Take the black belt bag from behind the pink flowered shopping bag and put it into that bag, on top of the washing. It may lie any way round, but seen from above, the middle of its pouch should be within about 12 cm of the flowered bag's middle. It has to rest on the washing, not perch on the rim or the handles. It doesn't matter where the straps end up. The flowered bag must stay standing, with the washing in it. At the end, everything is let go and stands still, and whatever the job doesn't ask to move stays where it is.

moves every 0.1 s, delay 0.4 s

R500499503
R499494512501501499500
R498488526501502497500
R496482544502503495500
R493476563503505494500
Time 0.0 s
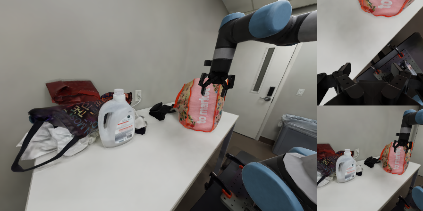C518 R566522367501600503600500494085

R489472583504506492500
R485471602506508491500
R479473619507509489500
R473479634509510488500
R477487607507508490500
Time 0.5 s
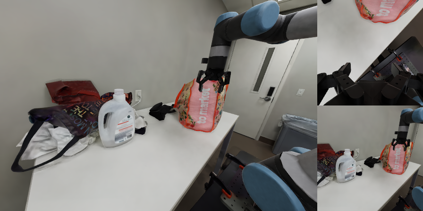C518 R565517377504600505600497491085

R472495615508508490500
R466505623509509490500
R472507599507507492500
R465516611509508491500
R458527620510509490500
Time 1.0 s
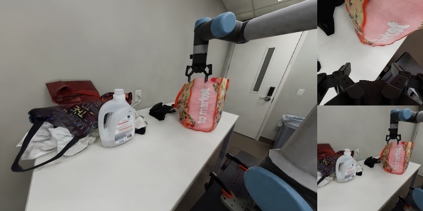C518 R559510411515598511597487482085

R465525596509507492500
R458537606510508492500
R453549609512509491500
R462543586510507493500
R456555591511508493500
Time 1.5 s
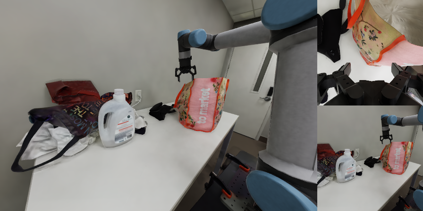C518 R549512444525595518594480472085

R453566589512508493500
R449578591513509492500
R459565570511507494500
R459571564511507494500
R460574556511507494500
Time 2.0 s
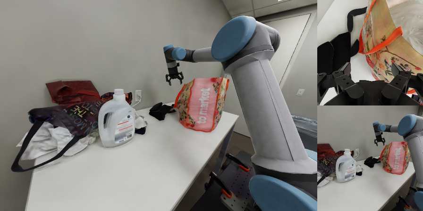C518 R536524473535590526589477462085

R460578551512507495500
R462578545512507495500
R467573536511506496500
R473562527509504496500
R481547518506503497500
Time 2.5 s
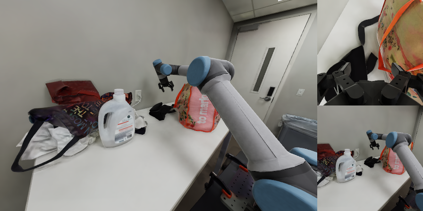C518 R525542494542584533585476453085

R487532511504502498500
R492520505
R495512502
R497507500
R498505500
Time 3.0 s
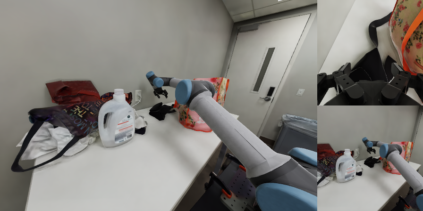C518 R514563506548578540581479445085

R499504499
R499504499
R499503499
R500502499
hold
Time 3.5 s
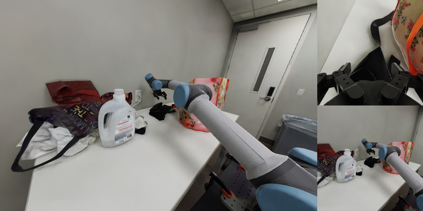C518 R513566508549577541580479444085

hold
hold
hold
hold
R500498501
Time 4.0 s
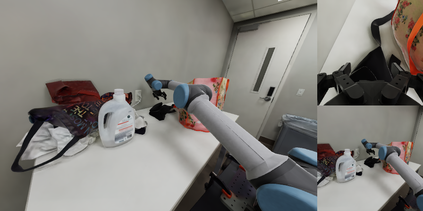C518 R513567507549577541580479444085

R500498501
R500498501
hold
hold
hold
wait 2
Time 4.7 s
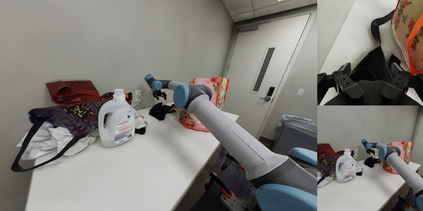C518 R513567507549577541580479444085

hold
R502507502
R505511504
R507516506500501500500
R509519507
R510522508
R510522508500502500500
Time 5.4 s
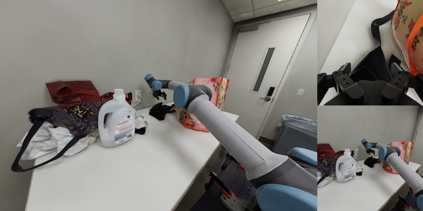C518 R513567507549577541580479444085

R509523504
R507524500
R505524496
R504519496
R502511491
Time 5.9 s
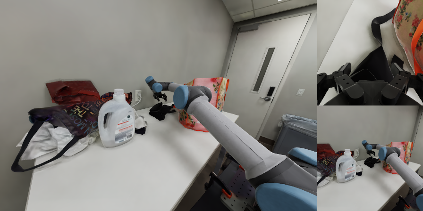C518 R515572509549577541579479443085

R500503486
R499498482
R497496478
R496496476
R495496475
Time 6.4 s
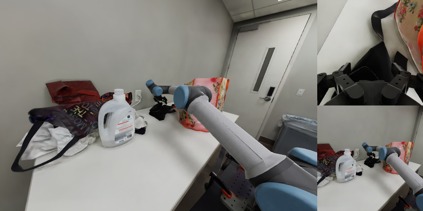C518 R516580508550577540579478442085

R494496474
R494495474
R495495479
R495494479
R495494479
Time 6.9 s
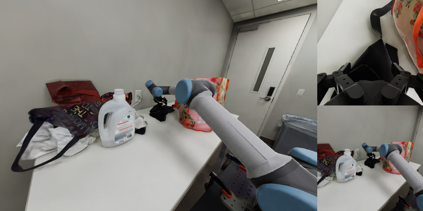C518 R516580503550577540579479442085

R495493478
R495493478
R495493480
R496488485499502502500
R496482490497504503500
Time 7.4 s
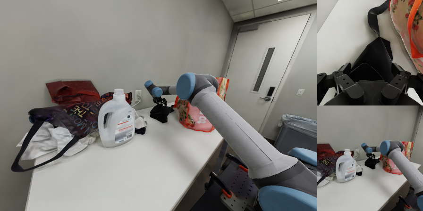C518 R514580496550577539579478442085

R496477494495506504500
R496473497494507505500
R497476500495507504500
R497483502495506504500
R498490503496505503500
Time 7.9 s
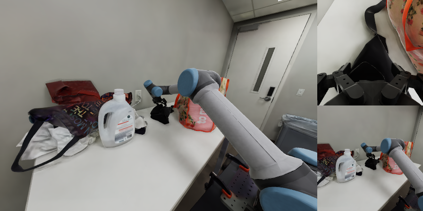C518 R513579491550578538578478441085

R498494503496504503500
R498497503497504502500
R498498503497503502500
R498498503498503502500
R498499503498503502500
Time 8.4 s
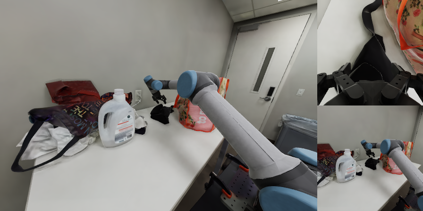C518 R512573491549582530575478438085

R499499503498503502500
R499499504498503502500
R499499504498503502500
R499499504497503502500
R499499503497503501500
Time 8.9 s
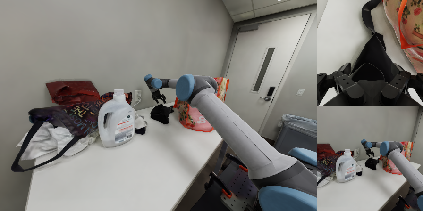C518 R511572492548584526574478436085

R499499503497503501500
R499499502498503501500
R500499502
hold
hold
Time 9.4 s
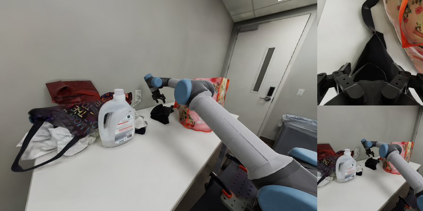C518 R510572493547585523573477435085

hold
hold
hold
hold
hold
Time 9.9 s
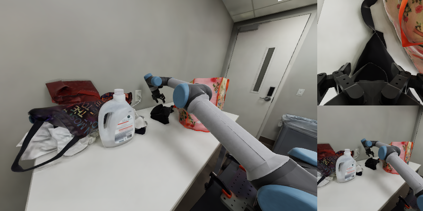C518 R510572493547586521572477434085

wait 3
R500505497500501500500
R501509494500503500500
R501511491499504499500
R501511490500504499500
R501509489500504499500
R500508490500504499500
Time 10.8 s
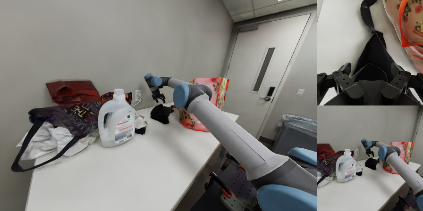C518 R510573493547586520571477433085

R499506490500504500500
R499505491500503500500
R498502492
R498502494
R497502496
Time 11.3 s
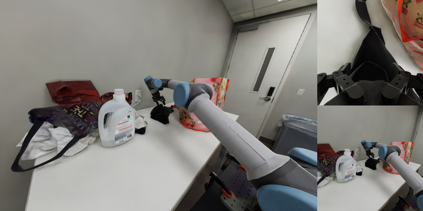C518 R511577491549586518568476431085

R497502497
R496502497
R496502498
R496502498
R496501498
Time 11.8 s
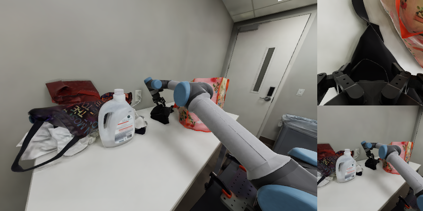C518 R512580489549586516566475429085

R496502498
R496502498
R496502497
R497502497
R497502497
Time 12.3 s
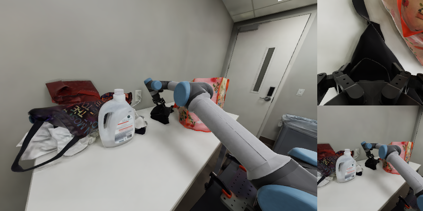C518 R512581489549586516566475429085

R497502498
R496501498
R496500498
R496501498
R496502498
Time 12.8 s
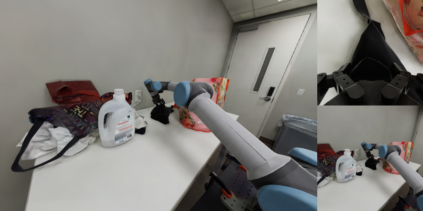C518 R512583489549586516566475429085

R496502498
R497502498
R497501498
R497501497
R497500498
R497500498
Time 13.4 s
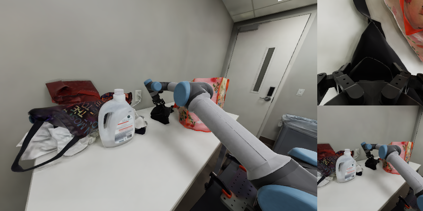C518 R511584489549586516566476429085

R497499498
R497499498
R498499499
R499498499
R499498500
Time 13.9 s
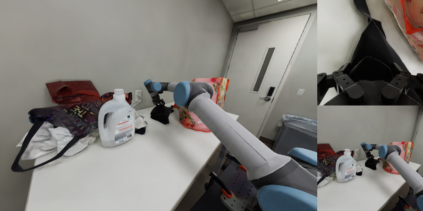C518 R511584489549586516566475429085

R500498500
R500498501
R501498501
hold
hold
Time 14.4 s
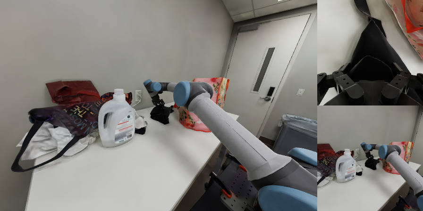C518 R511584488549586516566475429085

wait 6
R501500500500501500460
R501500500500501500460
R501500500500501500460
R500501500
R500503500500500500460
R500503500500500500460
R500504500499500500460
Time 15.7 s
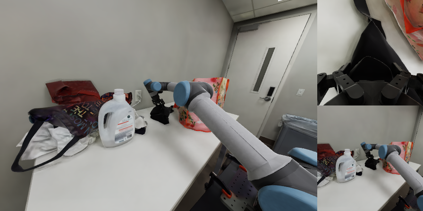C518 R510584488549586516566476429082

R500503500
R500503500
R500502500
R500502500
R500502499
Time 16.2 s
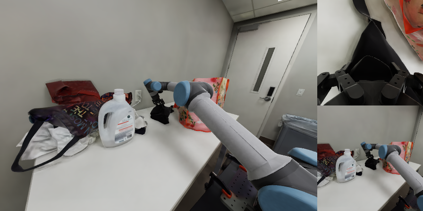C518 R511583488549586516566476428078

hold
hold
hold
R499494499500498500490
R497476499500495501490
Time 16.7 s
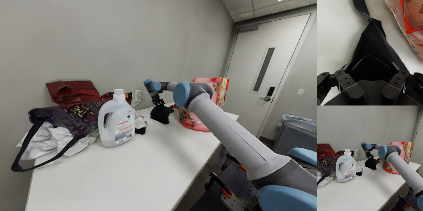C518 R511584488549586516566476429078

R493447498501490503490
R490411495502483504490
R487374490503477506490
R489390490503480505490
R489368483504475506490
R491399485503481504490
R492375476505476504490
R494402480504481503490
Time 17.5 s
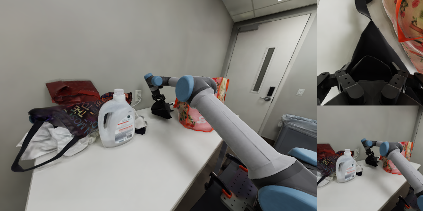C518 R509568488544587521574477437078

R496375469506476503490
R497401474505481503490
R500377463507475502490
R500403469506481502490
R504383458508476501490
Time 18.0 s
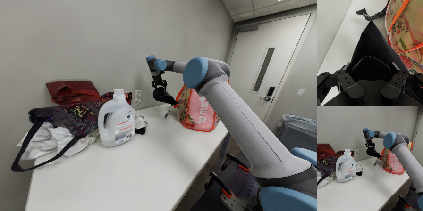C518 R507536483535588532587482455078

R507370447509473500490
R507392455508478500490
R510387448509476499490
R511393446510477499490
R512401447510478499490
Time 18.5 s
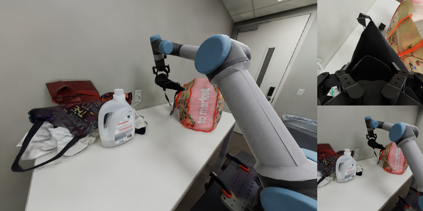C518 R507509476526587542595485472078

R510419455508482499490
R507442467506488499490
R504463478504493499490
R502477486503496500490
R501486491
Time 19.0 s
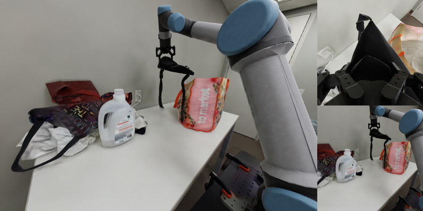C518 R511474461513583555599486497078

R500490493
R500492495
R500493496
R500495497
R500497498
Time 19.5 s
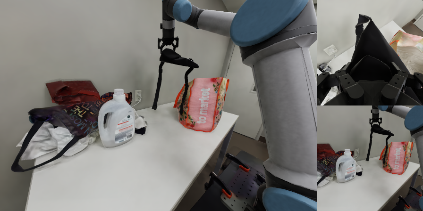C518 R512464455510581558599485505078

hold
hold
hold
hold
hold
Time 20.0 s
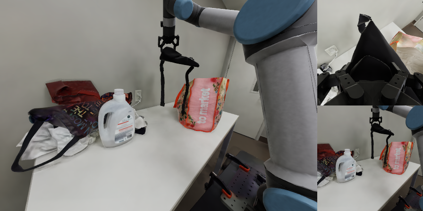C518 R513462454509580559599485505078

hold
hold
hold
hold
hold
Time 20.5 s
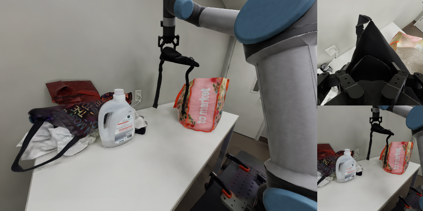C518 R513462454509580560599486505078

hold
R503499502
R512496505499500499490
R527491509499498498490
R546485514498497496490
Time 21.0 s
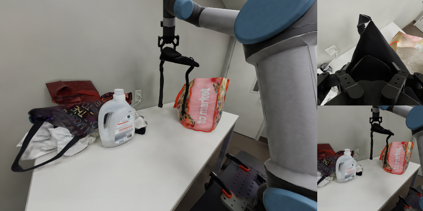C518 R512462454509580559599485505078

R566478517497495494490
R586470519497494493490
R604463518496492492490
R619457515496491491490
R596465509497493493490
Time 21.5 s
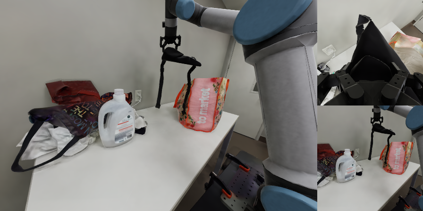C518 R518461456510581558598484507078

R604462504497492493490
R612459498497491492490
R626454491496489491490
R603461490497491492490
R609459482497490492490
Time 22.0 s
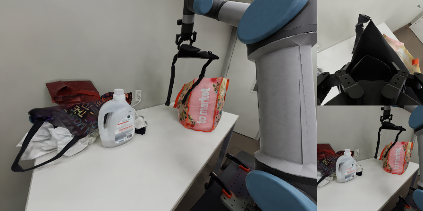C518 R546453462512582555596476515078

R612457474498489491490
R621453465498488490490
R596461469499490492490
R597460462499490491490
R595459455499489490490
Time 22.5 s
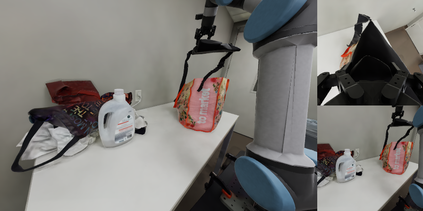C518 R579442462514584553592469525078

R597457447499488489490
R596456441499488488490
R589457437499488488490
R579460437500489488490
R568464439500489489490
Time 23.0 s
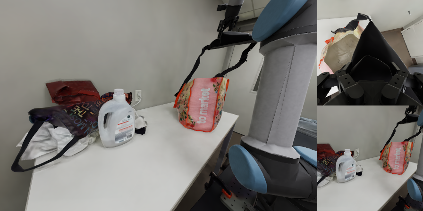C518 R610431453515584553585462536078

R556468444500490490490
R544472451500492491490
R533477460501494493490
R522483470501496494490
R513488480501497496490
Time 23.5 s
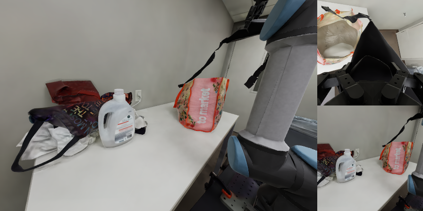C518 R637419436519582554575453546078

R507492488501498498490
R503495493
R501497496
R500497497
R499497497
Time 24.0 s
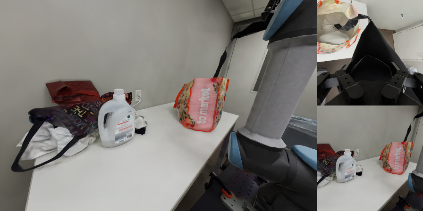C518 R647414425521581555568448551078

R499497497
R499497498
R499498499
hold
hold
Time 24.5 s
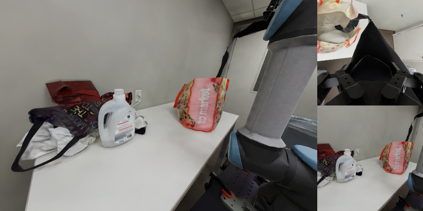C518 R647413424521581555568447551078

hold
hold
R499502502499499499490
R496506507497494496490
R490512514493487491490
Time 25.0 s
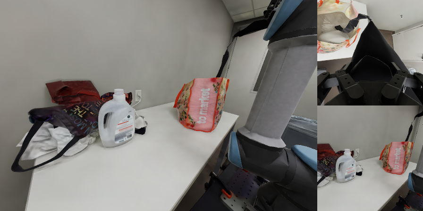C518 R647412424521580556568447551078

R483519523489479485490
R474526533485470479490
R465532540482462474490
R456537546480456471490
R448541550478451468490
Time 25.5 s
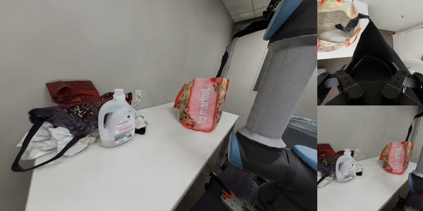C518 R646413425521581555564446555078

R440543551477448466490
R435543550476447465490
R432541547477448466490
R432539542479451468490
R437534536481456471490
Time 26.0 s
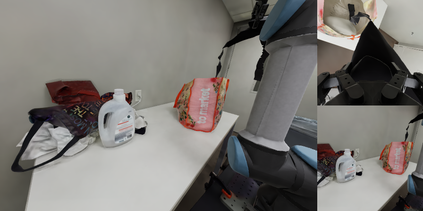C518 R635422436523584549522447582078

R445529529484464476490
R458522521488473482490
R472516514492482488490
R483511509495490493490
R491507506497495497490
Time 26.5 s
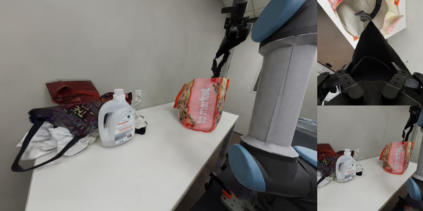C518 R618432447528585544466466588078

R495505505499497499490
R497504504
R498504503
R498503502
R499502501
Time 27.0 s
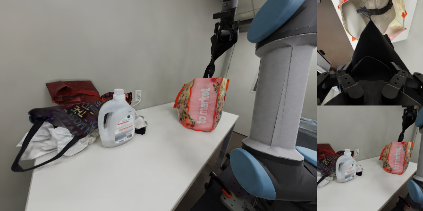C518 R608437452532585542443481580078

hold
hold
hold
hold
R500498499
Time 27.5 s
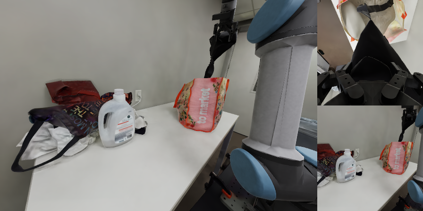C518 R607438453531585542442482579078

hold
hold
hold
hold
hold
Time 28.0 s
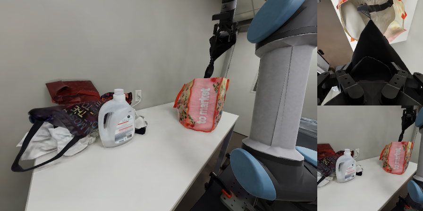C518 R607438453531585542442482579078

hold
hold
hold
hold
hold
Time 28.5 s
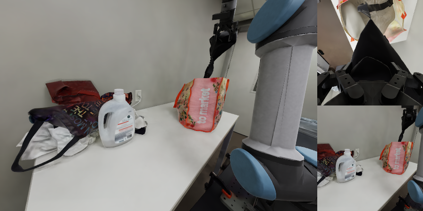C518 R607438453531585542442482579078

hold
hold
hold
hold
hold
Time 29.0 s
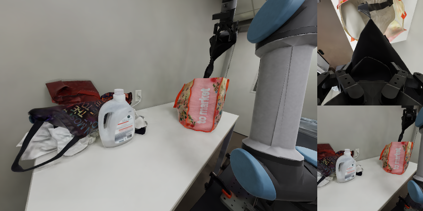C518 R607438453531585542442482579078

hold
hold
hold
hold
hold
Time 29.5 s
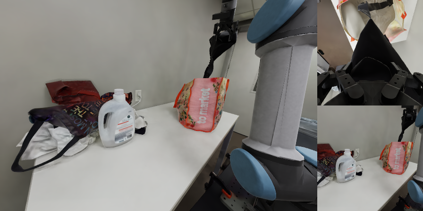C518 R607438453531585542442482579077

hold
hold
hold
hold
hold
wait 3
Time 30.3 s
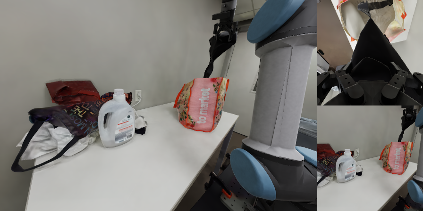C518 R607438453531585542442482579077

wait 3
R497515510498500501490
R489554534494498504490
R476609561489497508490
R478602556489497508490
R467645568486496511490
R474614549489497509490
R467645550486497511490
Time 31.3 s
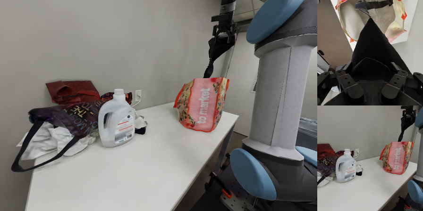C518 R606442456530586541442483579077

R474612535489498509490
R471627531488498510490
R474611522489498508490
R480584515492498506490
R487556508495499504490
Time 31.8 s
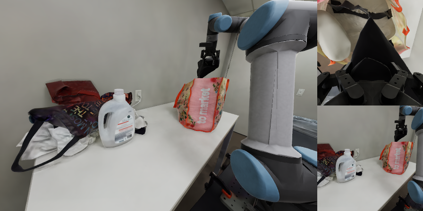C518 R598479473520593530440487579077

R492531504497499502490
R496516502
R498508501
R499504500
hold
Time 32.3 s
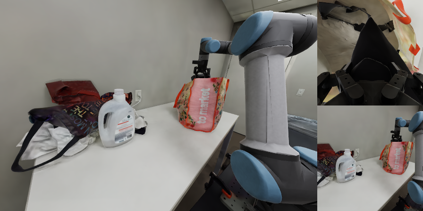C518 R591508480513597521440490579077

hold
hold
R499502495496500499490
R497506490492500498490
R496509485488500496490
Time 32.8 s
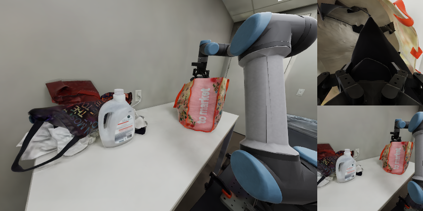C518 R590511480512597520439491579077

R496510482486501495490
R496512482484500496490
R496513483484500496490
R497513485483499497490
R498513486484499498490
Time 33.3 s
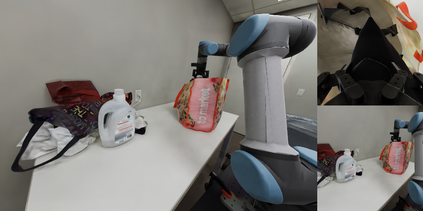C518 R590513478513598515439496579077

R499513490485499499490
R500513493486498500490
R500513495487498501490
R501512497488498502490
R501511497489498502490
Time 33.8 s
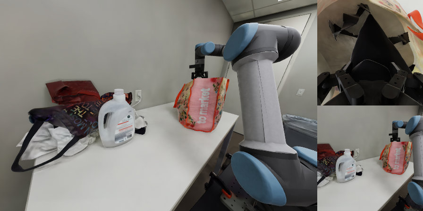C518 R588517474516599500439510579077

R502510498490499502490
R503508499492499501490
R503507500493499502490
R504506501494499502490
R504506501495499502490
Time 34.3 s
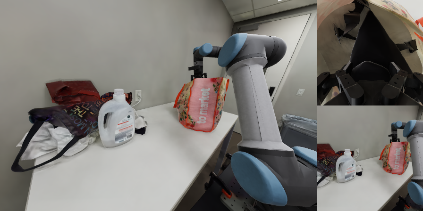C518 R588521472516598486437521575077

R505506502495499502490
R505505502495499502490
R505505502495499502490
R505505501496499502490
R505505501496500502490
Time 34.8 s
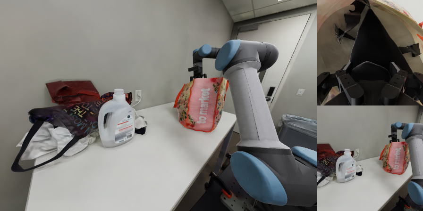C518 R588524472514597480435525572077

R505505501496500502490
R504505501496500502490
R504505501496500502490
R504505501497499502490
R504505501497499502490
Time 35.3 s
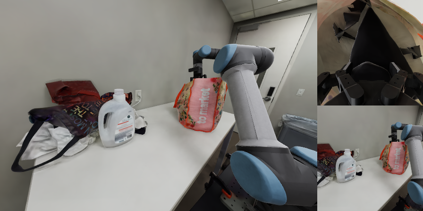C518 R588525473512596476434526570077

R505505501497499502490
R505505501496500502490
R505506501496500502490
R505505501496500501490
R505505501497500501490
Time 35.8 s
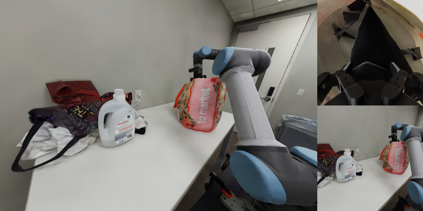C518 R588526473511596474433527569077

R505504500
R505504500
R505504500
R505503500
R505503500
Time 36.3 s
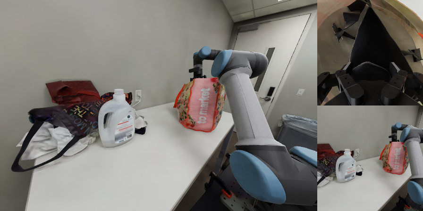C518 R588526474509595471432527568077

R505503500
R505503500
R505503500
R505503500
R505503499
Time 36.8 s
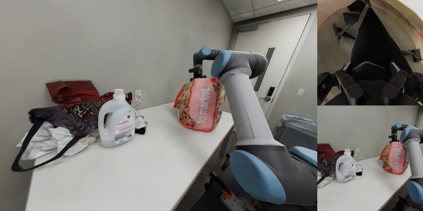C518 R588526474509595471431527568077

R505503499
R505503499
R505503500
R505502499
R505502499499501500514
R505502499499501500508
R505502499499501500508
R505502499499501500508
R505502499499500499507
R504502500
R504501500
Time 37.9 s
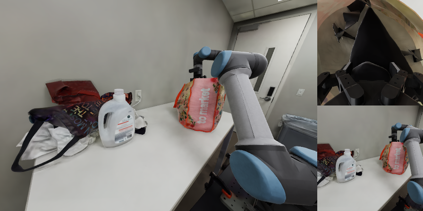C518 R588527474509595471431527568078

R503501500
R503500500
hold
hold
hold
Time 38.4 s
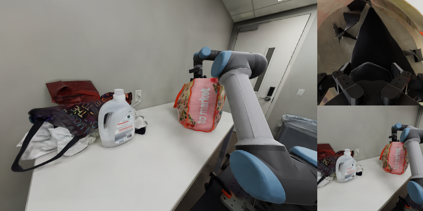C518 R589527474509595470432528567085

R501493501502500501500
R500488502504500502500
R500482503506501502500
R499477504507501502500
R499476504507500502500
R498474503508500502500
R498472503508500503500
R498470502509500503500
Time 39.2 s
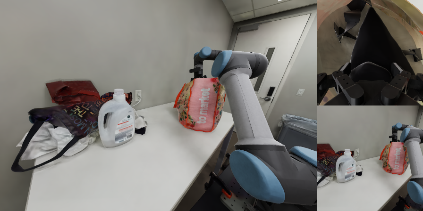C518 R589527474509595471432527568085

R498469502509500503500
R499470501509500503500
R499470501509500503500
R498470501509500503500
R498470501510500503500
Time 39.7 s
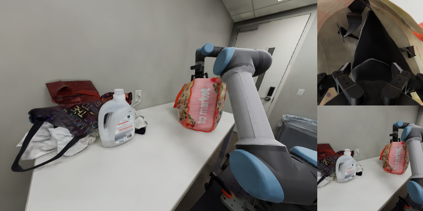C518 R589520475506597478431520570085

R498469501510500503500
R498469500510500503500
R498473500508500503500
R498473500508500503500
R498473500508500503500
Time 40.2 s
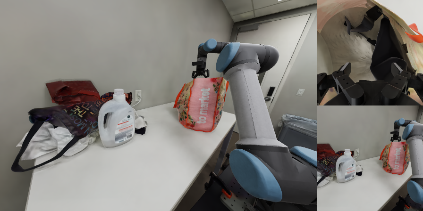C518 R589513476503599485431513571085

R498471500509500503500
R498470500510500503500
R498469500510500503500
R498470500510500503500
R498475500508500502500
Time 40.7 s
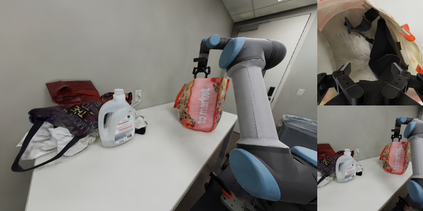C518 R589507476500600493431505572085

R499481499505500501500
R499487499504500501500
R499490499
R498492499
R498493499
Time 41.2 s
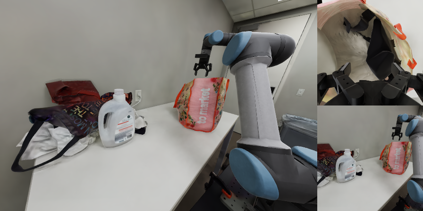C518 R589500476497600501431498572085

R498494499
R499495499
R499497500
hold
hold
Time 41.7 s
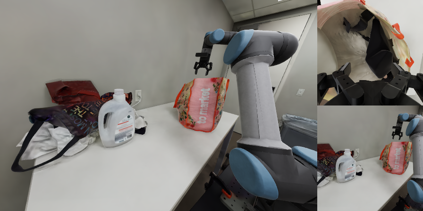C518 R589498476497600503431495572085

hold
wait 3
R500502500
R500503500
R500502500
R500502500
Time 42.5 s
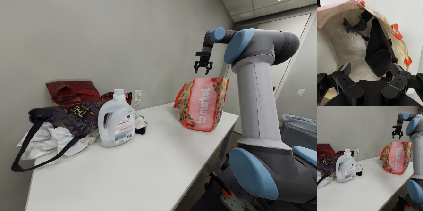C518 R589496476497600505431494572085

R500502500
hold
hold
hold
hold
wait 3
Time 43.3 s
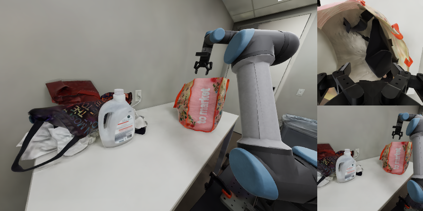C518 R589497476497600504431495572085

done
